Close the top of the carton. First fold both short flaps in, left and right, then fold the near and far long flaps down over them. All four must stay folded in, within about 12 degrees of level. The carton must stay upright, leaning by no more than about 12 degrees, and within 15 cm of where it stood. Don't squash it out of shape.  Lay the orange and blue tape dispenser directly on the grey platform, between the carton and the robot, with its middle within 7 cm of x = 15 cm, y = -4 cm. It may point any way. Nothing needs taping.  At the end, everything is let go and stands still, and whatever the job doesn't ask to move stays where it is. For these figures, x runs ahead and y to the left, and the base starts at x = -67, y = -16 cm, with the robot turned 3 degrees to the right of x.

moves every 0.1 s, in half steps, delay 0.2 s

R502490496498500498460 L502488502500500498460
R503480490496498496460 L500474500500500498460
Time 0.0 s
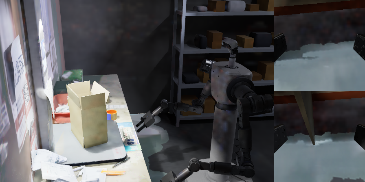C521 R501793804427568494493501600094e637750819 L525800595425566494494502600094e664751599 E500532

R501476488496498496460 L500468502500500500460
R503476488496498496460 L502470502498500498460
R503476486496498496460 L502470502498500498460
R503478488496498496474 L502470500500500498474
R501476488496496496500 L500470500500500498495
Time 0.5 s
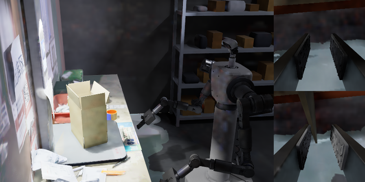C521 R503787802429570491492504600004e635749819 L527794596427568494494501600005e664751598 E500532

R501484490496498496500 L498478500
R501484490496498496500 L500476500
R503478488496498496500 L502472500
R501474488496498496500 L500470502498500498500
R503476488496496496500 L502470500
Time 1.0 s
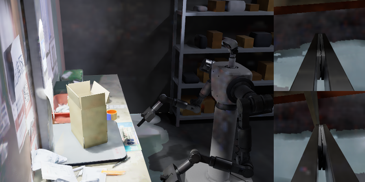C521 R504782800432572488491508599000e632748819 L528789597428569495494501600000e662751598 E500532

R503476488496498496500 L500468500500500498500
R503476488496498496500 L500470502
R501476488496498496500 L500470502
R501484490496498496500 L500476500498500498500
R501482490496498496500 L500476500
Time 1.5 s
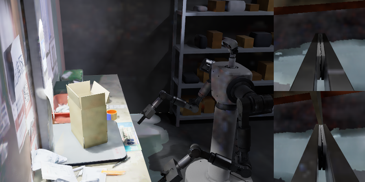C521 R505775797435574484490512599000e628747819 L529782599429570495494501600000e660751598 E500532

R503478488496498496500 L500472500
R501476488496496496500 L502470502500500498500
R501476488496496496500 L502470502
R503474488496498496500 L500468500
R503474488496498496500 L502470500498500498500
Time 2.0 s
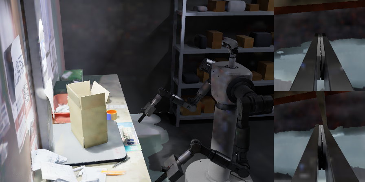C521 R505769794438576480489516598000e623746818 L530775600431572495494501600000e657751598 E500532

R503476488496498496500 L502470502
R501480490 L500474500
R501480490496498496500 L500474500500500498500
R503476488494496496500 L502470502e494468496
R503470488496496496500 L502464502
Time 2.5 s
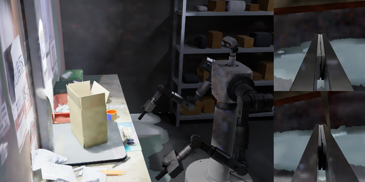C521 R506763792440577477489520597000e620741817 L531769601432573495494501600000e655747599 E500532

R503472488496498496500 L502466500500500498500
R503472486496498496500 L502468500
R503472486496498496500 L502466500498500498500
R503472488494498496500 L502466502
R503480490496498496500 L502474500
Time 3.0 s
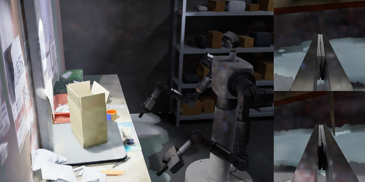C521 R507756789443578473488524596000e619733817 L532762602434575496494501600000e655739599 E500532

R501478490498498496500 L502474500500500498500
R503474488496496496500 L500470500
R503472488494496496500 L500466500500500498500
R503474488496498496500 L502468502
R503472486496498496500 L502466502498500498500
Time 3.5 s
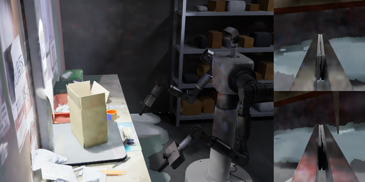C521 R508749787447579469487529595000e618724816 L534755603435576496494501600000e654731600 E500532

R503472486496498496500 L502466500
R503470488496498496500 L502468500500500498500
R503478490 L502474500
R503478490496498496500 L502474500e497476514
R503476488494496496500 L502470500498500498500e495472516
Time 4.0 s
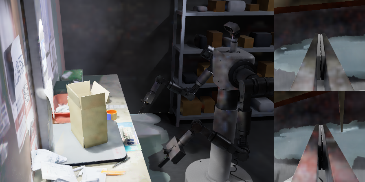C521 R509743784450579466487532594000e617717815 L535749605437577496495500600000e654724601 E500532

R503472488496496496500 L502466502
R503472488496498496500 L500466502500500498500
R503470486496498496500 L502466502
R503472486496496496500 L502466500
R503472486494496496500 L502466500500498498500
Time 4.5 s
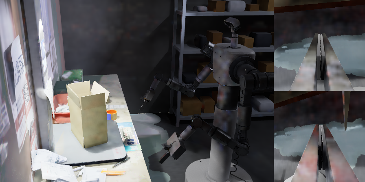C521 R510737781454580462487536592000e616709814 L536742606438579497495500600000e654717603 E500532

R503478490 L500474500
R503478490498498496500 L500474500498500498500
R503476488496498496500 L502470502
R503472488494498496500 L502466502
R503472488496498496500 L502468500500500498500
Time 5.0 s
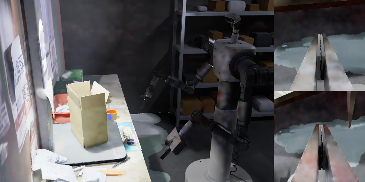C521 R511731779457580459487540591000e615702814 L537736608440580497494500600000e653710605 E500532

R503470486496496496500 L502466500
R503472486496496496500 L502466500500500498500
R503472488496498496500 L502468502
R503478490 L500474500e495478514
R503478490496498496500 L500474500498500498500e493478514
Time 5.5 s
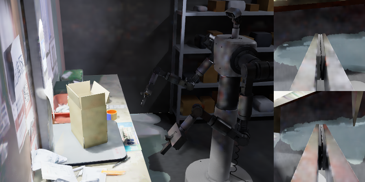C521 R512725776460580455487544589000e614693813 L538729609442581497494500600000e653702606 E500532

R503474488494496494500 L502470502
R503470486494496496500 L502466500
R503470488 L502468500500500498500
R503472488496498496500 L502468502
R505472486494498494500 L502466502500500498500
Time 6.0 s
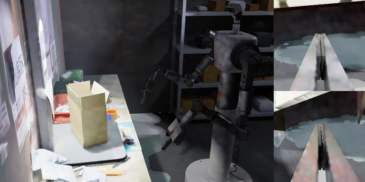C521 R512718774464579451487548587000e612686812 L539723610443582497494500600000e653695608 E500532

R503470486496498496500 L502468502
R501478490498498498500 L500474498
R503478490496498498500 L500474500498500498500
R505474488494496496500 L502470502
R503472488496496496500 L502466502500500498500
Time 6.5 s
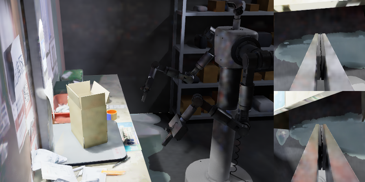C521 R513712771467579448488551585000e611678811 L541717611445583498494499600000e653688609 E500532

R503470488496498496500 L502466500
R505470486496498496500 L502466500500500498500
R503470486496496496500 L502468502
R503472488494496496500 L502468502
R502478492 L500474500498500498500
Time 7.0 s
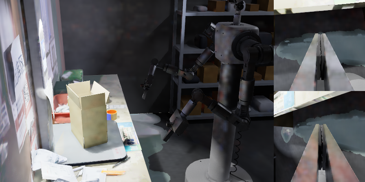C521 R515706768471578445489555583000e610670811 L542710612447585498494499600000e652681610 E500532

R500488494 L498484498e486494537
R500498496 L498494496e494500536
L496496498
L496496498
L498496496
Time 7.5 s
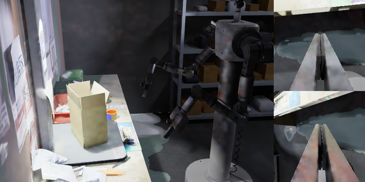C521 R515703767473577443489557582000e609666810 L543706614448585498495499600000e651677615 E500532

L498496496
L498496498
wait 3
B505501501
B510501503
B514502505
B517502506
B518503507
B519503507
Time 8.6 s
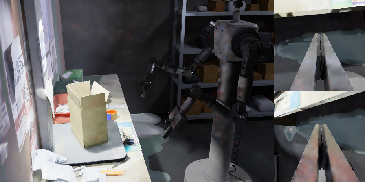C521 R513702766473577442488557581000e607666810 L541706613448585498494499600000e650677615 E500532

B519503507
B519503507
B519503507
B519503507
B519503507
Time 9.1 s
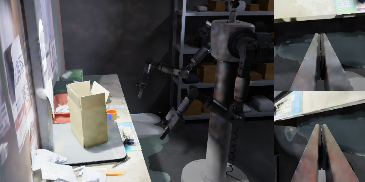C521 R505702762474577442487557581000e598666808 L536706609448585497493499600000e645677613 E500532

B519503507
B519503507
B519503507
B519503507
B519502507
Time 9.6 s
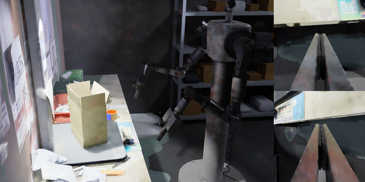C521 R498702758475577441486557581000e591666805 L531706606448585496491499600000e640677612 E500532

B518502507
B518503507
B518503507
B519503507
B519503507
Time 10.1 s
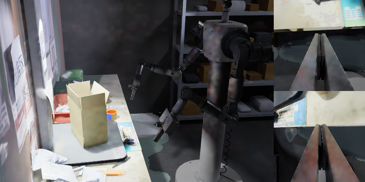C521 R491702755476577441484557581000e583666803 L527706603448585495489499599000e635677611 E500532

B519503507
B519503507
B519503507
B519503507
B519503507
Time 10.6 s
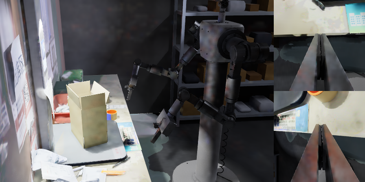C521 R484702751477577441483557581000e576666801 L523706600448585494488499599000e631677609 E500532

B519503507
B519503507
B519503507
B519503507
B519503507
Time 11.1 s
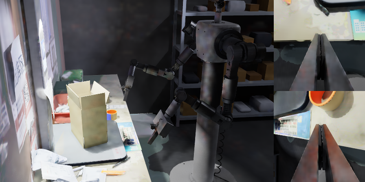C521 R477702746478577440482557580000e567666798 L518706596448585493486499599000e626677607 E500532

B518502507
B518502507
B518502507
B519503507
B519503507
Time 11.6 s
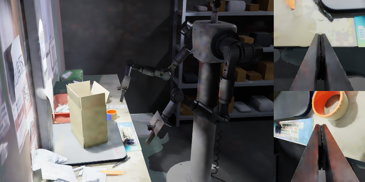C521 R470702742479577440480557580000e560666796 L513706593448585492484499599000e622677606 E500532

B519503507
B519503507
B519503507
B519503507
B519503507
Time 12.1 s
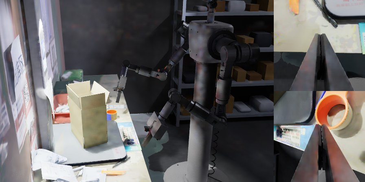C521 R463702738480577440479557580000e552666793 L509706589448585492483499598000e617677604 E500532

B519503507
B519503507
B519503507
B519503507
B519503507
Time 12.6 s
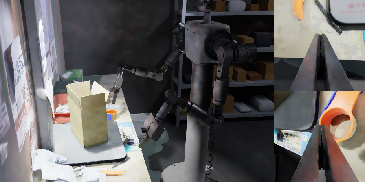C521 R457702734481577439478557579000e545666790 L505706586449585491481499598000e613677602 E500532

B519503507
B519503507
B519502507
B518502507
B518502507
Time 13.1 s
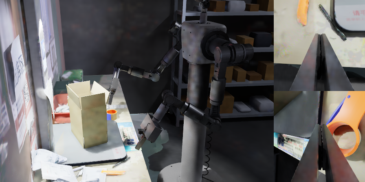C521 R451702730482577439476557579000e537666787 L501706582449585490480499598000e609677600 E500532

B518503507
B519503507
B519503507
B519503507
B519503507
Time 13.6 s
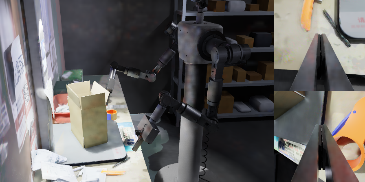C521 R444702725483577439475557578000e530666784 L497706578449585489478499598000e604677599 E500532

B519503507
B519503507
B519503507
B519503507
B519503507
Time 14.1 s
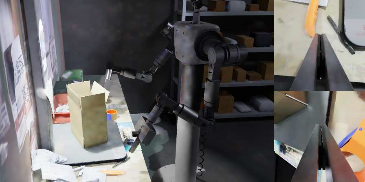C521 R438702720484577438474557578000e523666781 L493706574449585488476499597000e600677597 E500532

B519502507
B519502507
B519502507
B519503507
B519503507
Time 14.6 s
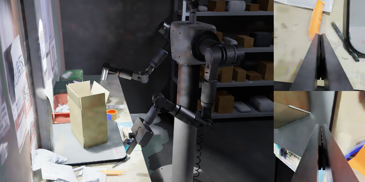C521 R431702715485577438473557578000e515666777 L489706571449585487475499597000e596677594 E500532

B519503507
B514502505
B509502503
hold
hold
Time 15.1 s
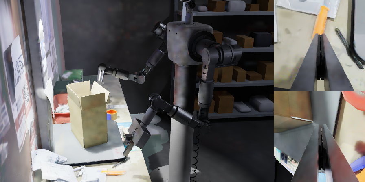C521 R425702711486577438471557577000e509666774 L485706567449585487473499596000e592677592 E500532

hold
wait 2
L490496506504500501500e490496499
L463486521512498501500e460492495
L428472540522496502500e422482488
L398450558530498502500e390468483
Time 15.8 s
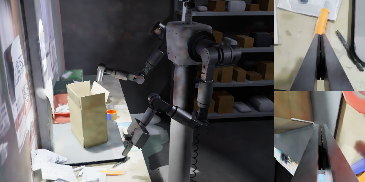C521 R425702710486577438471557577000e508666773 L483705567449585488473497596000e588676591 E500532

L383426575535500500500e366452480
L378402586540500499500e354434479
L382378593540502497500e352416478
L396360595539504495500e357402482
L415352592536506492500e371394486
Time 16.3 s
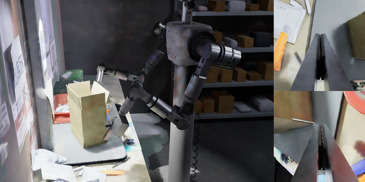C521 R425702710486577438471557577000e507666773 L456688586450586515470467590000e558665587 E500532

L436352586531508492500e391394488
L457366571525508493500e415404492
L474394555518508495500e439424495
L489436532509506496500e468454497
L497474510e488482499
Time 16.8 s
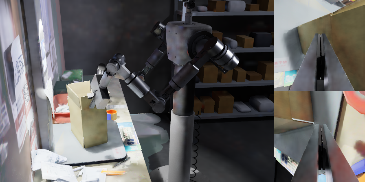C521 R425702710486577438471557577000e508666773 L437649610459580544472443577000e528640584 E500532

L498492501
hold
hold
hold
R489476487e481488495
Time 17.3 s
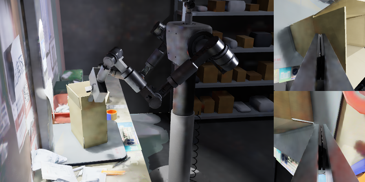C521 R425702710486577438471557577000e506665773 L437647611460580545472443577000e525635583 E500532

R460416457498500499500e435460479
R433348429496498499500e389422464
R425302419e366390458
R431286428e370374459
R450316450503500503500e399382467
R470378473e437418480
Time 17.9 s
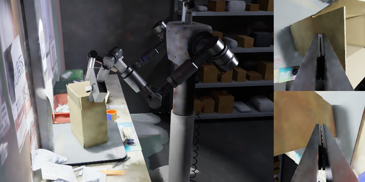C521 R410664694488576436472559576000e485649766 L437647611461580545472443577000e525635584 E500532

R489448488e477466493
R499490498
hold
hold
hold
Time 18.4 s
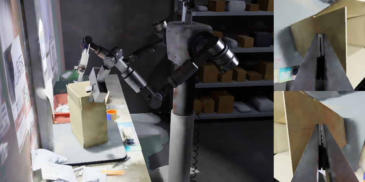C521 R407648689487577437471558576000e473635762 L437647611460580545472443577000e525635583 E500532

R507500491 L500502508
R513498483 L497504518
R516498480 L494504521502500499500e501500482
R514498479 L494502521e502498471
R514498481 L495502517
R514498479 L494500519501500498500
R514498479 L493498523
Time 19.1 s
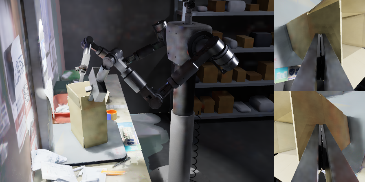C521 R410648685487577437471558576000e474636759 L436648615461580546471442576000e525635581 E500532

R512496479e512502474 L490496522e496490476
R510496478e512502472 L488498521e497488468
R513498477 L489500518
R512500479 L488500520
R512502479 L488502520
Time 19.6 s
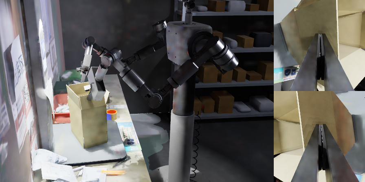C521 R414647679487577437471558577000e477636754 L433648622462580546471442576000e524633579 E500532

R512504479 L489506518e497490480
R512506479 L489506518e497490474
R512510480 L490510514
R510512480 L491510516
R509512482 L491512516
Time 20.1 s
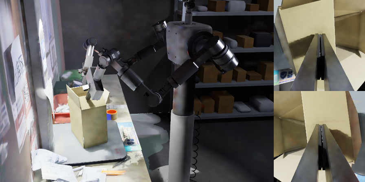C521 R416648674487577437471558576000e479637751 L431650627462580546471442576000e523632578 E500532

R511514484e518510482 L491514516e499494483
R511516484e520512481 L492514514e498492477
R509518484 L493516510
R508520486 L495516511
R508520488 L495518509
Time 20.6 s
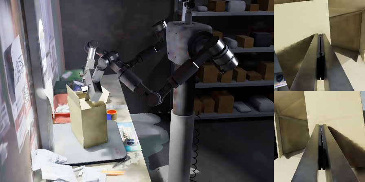C521 R419653669487577437471558576000e482640747 L428654631462580547471442576000e522631577 E500532

R505518491 L495516509e500496485
R504518493 L496514507e499494481
R504516495 L498512501
R503512497 L497510503
R501506498 L498506501
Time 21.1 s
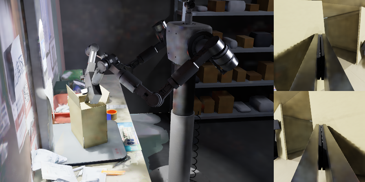C521 R420657667487577437471558576000e485642746 L427658634462580547471442576000e523631575 E500532

hold
R508490502 L496490499
R515482504 L492480500
R517480505 L490478499e488472482
R517480505 L490476499e488470478
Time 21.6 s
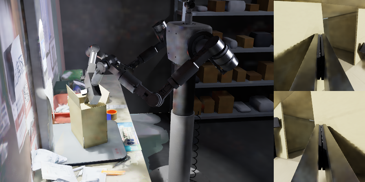C521 R422657667487577437471558576000e486643746 L426658634462580546471442576000e522630575 E500532

R517478505 L491476495
R517480505 L490476497
R515480504 L490478499
R515480504 L490478497
R517480505 L490476499
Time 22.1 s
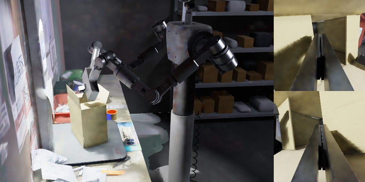C521 R426653668487577438471557577000e486643746 L423653633462580546471442576000e519624573 E500532

R517480505 L490476499e489470487
R515478504 L490478499e490470483
R515478504 L491478495
R517480505 L490476497
R517480505 L490476499
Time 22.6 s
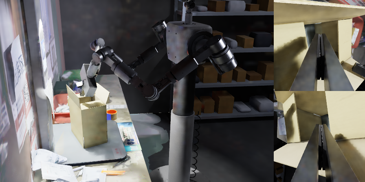C521 R431648670487577438472557577000e486643745 L421646633462580547471442576000e516618571 E500532

R517478505 L490476499
R515478504 L490478499
R508488502 L494486498
R502496501 L500494500
hold
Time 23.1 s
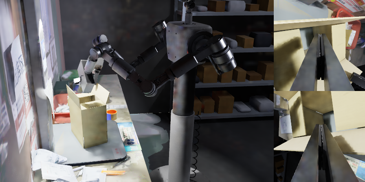C521 R435643671487577438471557577000e486642744 L418641633462580546471442576000e514613572 E500532

hold
R506488502 L493492496
R510480503499502502500 L488484492
R513480506 L482482489
R518486509 L480486488498498499500
R520490510 L479490488
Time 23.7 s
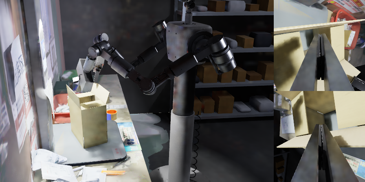C521 R437640671486577438472557577000e486642743 L417640631462580546471442576000e513610572 E500532

R522494510 L478490490
R522500510 L478496490
R521502512 L478500490
R521506512 L479504488
R522510510 L480508490
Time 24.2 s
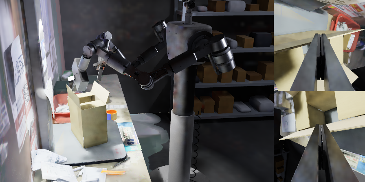C521 R442638674486577438471557577000e488643744 L411638628462581545470443576000e511604573 E500532

R518516509 L484512491
R514520508 L485516494
R507522504 L493520496
R500524500e506514516 L498518499
R497524497e503512518 L500518500
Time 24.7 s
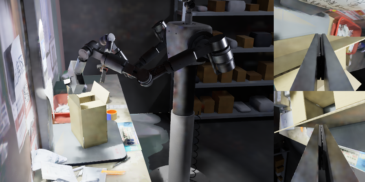C521 R447643677486577437472558577000e491648746 L406642626462581545470443576000e510601575 E500532

R494526498 L502520501
R491524495 L502518501e503506488
R489520495 L502518501e503506488
R484510491 L511514505
R478502490 L518508509
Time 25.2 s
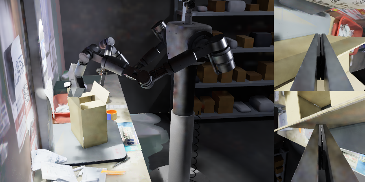C521 R445648675486576437471558576000e493650748 L406647626462580545470443576000e511604574 E500532

R480494490 L520502510
R482486491 L522498510
R482484489 L522498510
R480486488 L520498510
R479490488 L518500509
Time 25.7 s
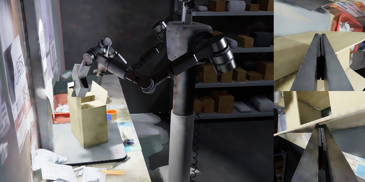C521 R440648673486577437472558577000e490648748 L411647630462580546470442576000e513609572 E500532

R479492488 L517502507
R476494489 L517502507
R476496489 L514502508
R479500488 L514506508
R479502488 L517508507
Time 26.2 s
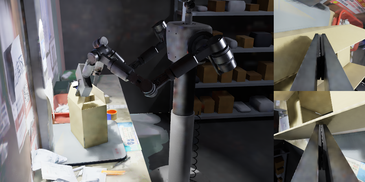C521 R434646670486577437472558577000e487644746 L416647632462580546470442576000e514613570 E500532

R478504490 L515508506
R479506488 L514508508e506508487
R479508488 L515510506e506508487
R480510490 L513512506
R482512491 L511514505
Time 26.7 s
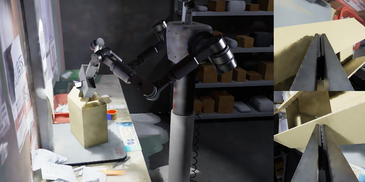C521 R428648666486576437472558576000e485642745 L420649634462580546470443576000e516617569 E500532

R484516491 L511512505
R484518491 L509514505
R486518492 L509516505
R487520494 L509516505
R487520494 L508516502
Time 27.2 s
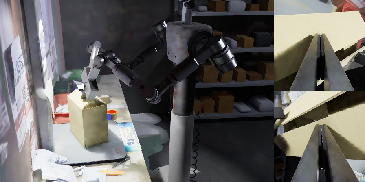C521 R424652664486576437472558576000e485641745 L423653635462580546470442576000e518620569 E500532

R495512496 L504510501
R497510497 L504510501
R494516498 L504514501
R494514498 L504516501
R497512497 L502512501
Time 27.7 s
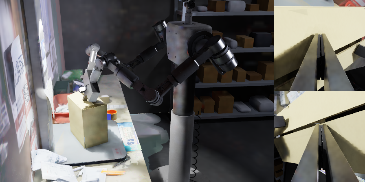C521 R421656663486576437471558576000e485641745 L424657636462580546470442576000e519623568 E500532

R498506499 L500506500
hold
R499488502 L502488499
R497478503 L503476497
R496474507506500502534 L504474493e496482484
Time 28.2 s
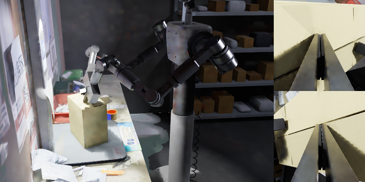C521 R421658663486577437471558576000e485641745 L425658636462580546470442576000e520624568 E500532

R496474507511500505534 L502474492e496482484
R496474505516500509518 L503474488
R496474505520500512500 L505474489
R497482503510500507500 L504486493
R500492500 L501496498
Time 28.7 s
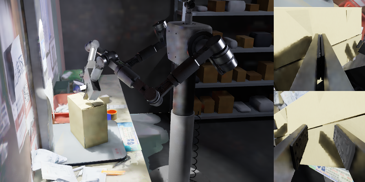C521 R420652665483582445469549582034e482637744 L426653634462580546470443576000e519621566 E500532

hold
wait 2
L509498490e508504488
L534494462502500499500e522516460
L561488432e542528433
L581490413e556532414
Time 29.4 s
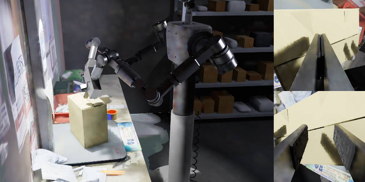C521 R419650664481583447468546583034e481635743 L428650632462580546471442576000e521621562 E500532

L590490411e562528412
L583492426498500501500e558522427
L555496453e538512453
L522500481e516502482
L504502495
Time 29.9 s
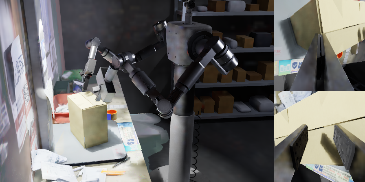C521 R419650664481583447468546583034e481635743 L448647612461580546471442576000e533628544 E500532

hold
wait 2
R503502511504502499500e499500502
R514510537511510499500e504510509
R530516571515520498500e511524520
R543524598522530496500e515534527
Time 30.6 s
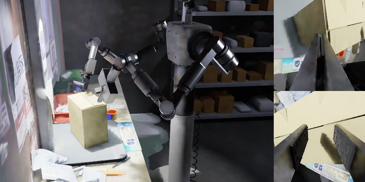C521 R421651667480585451471543585034e481637744 L450648610461580546470442576000e535628542 E500532

R551526611524536496500e516536532
R559520613523538500500e517536534
R558520602518536501500e518534532
R550516581514528502500e516526525
R531508551508516500500e510516515
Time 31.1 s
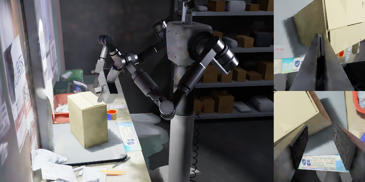C521 R433656693470592474499527596034e484644750 L450648610461580546470442576000e535628542 E500532

R512502518502506501500e503504505
hold
hold
hold
hold
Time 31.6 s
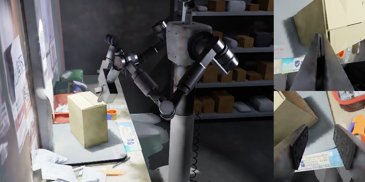C521 R439658702467593482510522597034e488649755 L450648610461580546471442576000e535628542 E500532

R502526515502506499500e509514511
R509594555509522496500e541552545
R528666604518536495500e582590586
R557704641523540494500e617604615
R582700650524536496500e634592622
R589660634523526498500e622564606
R564598587517514499500e582534569
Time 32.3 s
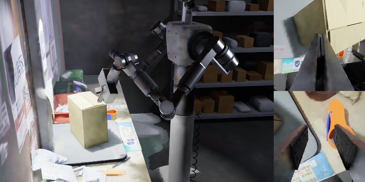C521 R450699729468595506539507592034e506666773 L450648610461580546470442576000e535628542 E500532

R527538535506504500500e532510526
R507506506
R500498500
hold
hold
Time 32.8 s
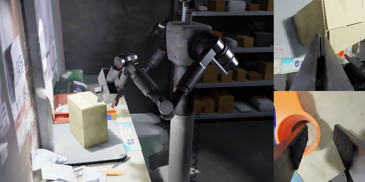C521 R458712741469594515545500589034e521673785 L449648610461580546471442576000e535628542 E500532

R501510498
R501522498
R501524498
R501524498
R500522500
R500520500
R500520500
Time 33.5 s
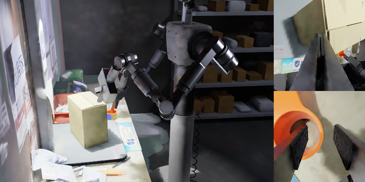C521 R458717740469594515545501589034e523674786 L449648610461580546471442576000e535628542 E500532

R500522500
R500512500501498498491
R501502502501498498491
R499498502500500500482
R500498500500500500483
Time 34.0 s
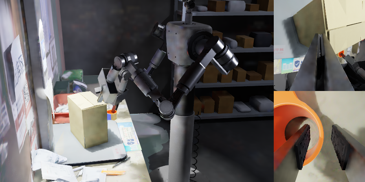C521 R458722740469594515544500590027e525675787 L449648610461580546471442576000e535628542 E500532

R498498499500500500488
R500500500500500500490
R500498500500500500491
R500498500500500500495
R500498500500500500495
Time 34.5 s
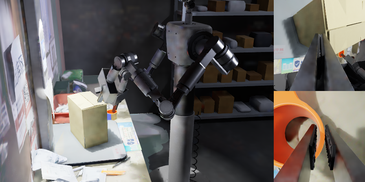C521 R458722741469594515544500590010e524674787 L449648610461580546471442576000e535628542 E500532

R500488500500500500495
R500476500
R500472500
R498472499
R498474499
R500472500
R500472500
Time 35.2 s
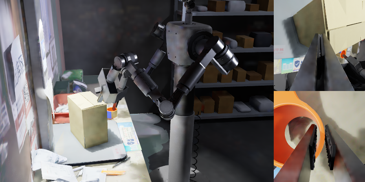C521 R458716741470594516544499590010e522674786 L449648610461580546471442576000e535628542 E500532

R498472499
R498472499
R500472500
R501484498
R499494498
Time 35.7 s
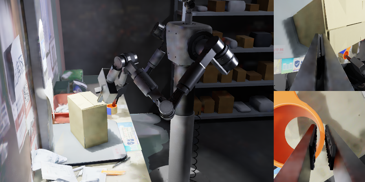C521 R458709741470594516545499590010e519673785 L449648610461580546471442576000e535628542 E500532

hold
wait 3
R499500498500498500491e500498500
R498500485501490498491e497498497
R494502469499478496491e491496493
R492502456499468496491e486494490
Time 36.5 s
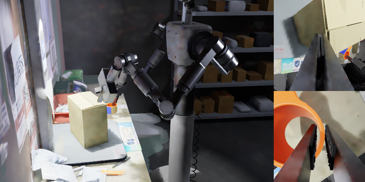C521 R458708740470594515542499591010e517672783 L449648610461580546471442576000e535628542 E500532

R491502445499462496491e481492486
R490502433500454494491e478490481
R491500423500448494491e473488478
R492498417499444496491e471486477
R495498415499440496491e471486477
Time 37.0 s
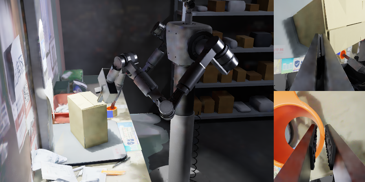C521 R456709726471596504508498600010e513670780 L449648610461580546471442576000e535628542 E500532

R498496412497438497491e471484477
R498492410496438499491e469482477
R502492413498438499491e470480475
R503490416496440501491e470480475
R504488420495444503491e473480478
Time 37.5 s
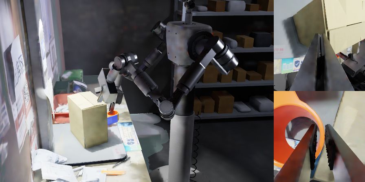C521 R455708702477596487450500587010e505666774 L449648610461580546471442576000e535628542 E500532

R506488427495448503491e475480478
R506486433495452503491e476482481
R506486443495458505491e478482481
R505486452495464505491e483484487
R505488462497472503491e485486487
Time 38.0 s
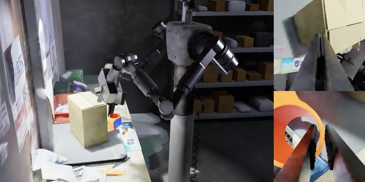C521 R457705681485595472412501548010e498662768 L449648610461580546471442576000e535628542 E500532

R502492471498480501491e489490488
R501494484498488501491e495494495
R502498494e498498499
hold
hold
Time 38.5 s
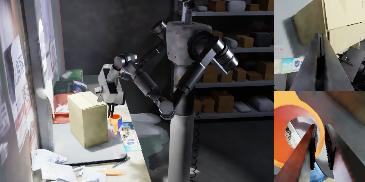C521 R457704675489594468406500533010e495659765 L449648610461580546471442576000e535628542 E500532

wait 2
R490504497
R483510495
R483514495
R483514493
R485516496
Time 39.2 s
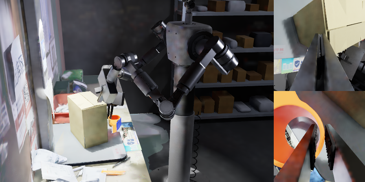C521 R455705674489594468406500533010e495659765 L449648610461580546471442576000e535628542 E500532

R487518496
R490520497
R492520498
R496512499
R500510500
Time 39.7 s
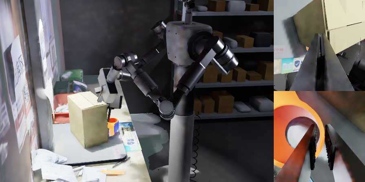C521 R451711673488594467405500533010e495659764 L449648610461580546471442576000e535628542 E500532

R500514500
R500514500
R500510500
R500504500500500500521
R500502500500500500521
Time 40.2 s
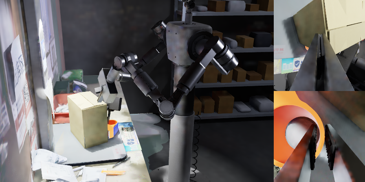C521 R451713672488594467405500533010e495659764 L449648610461580546471442576000e535628542 E500532

R500500500500500500509
hold
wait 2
R500488500
R502478501
R500474500
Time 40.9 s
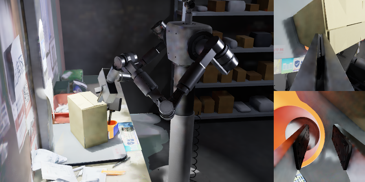C521 R451714673489594468405500533030e495659764 L449648610461580546471442576000e535628542 E500532

R498472499
R498472499
R500474500
R500484500
R501496498
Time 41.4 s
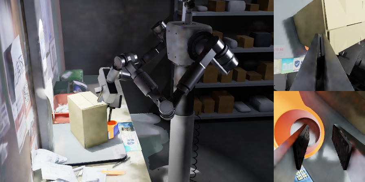C521 R451708673489594468405500533030e494658764 L449648610461580546471442576000e535628542 E500532

R500498500
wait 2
R502472513e492494506
R510414544499500498500e478486525
R515378573e467480536
R512404566501500502500e474482532
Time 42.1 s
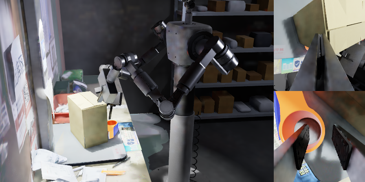C521 R453698677490594467405501532030e492657765 L450648610461580546471442576000e535628542 E500532

R504462530e489492516
R500492506
hold
hold
hold
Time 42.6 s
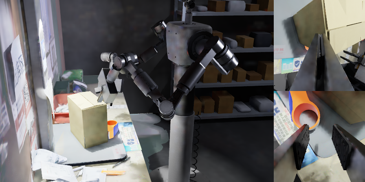C521 R454685685488594467405499533030e487654770 L449648610461580546471442576000e535628542 E500532

hold
hold
hold
hold
hold
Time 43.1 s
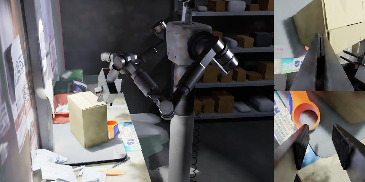C521 R454685685488594467405499533030e487654770 L449648610461580546471442576000e535628542 E500532

hold
hold
hold
hold
hold
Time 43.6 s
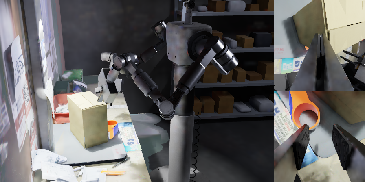C521 R454685685488594467405499533030e487654770 L449648610461580546471442576000e535628542 E500532

done
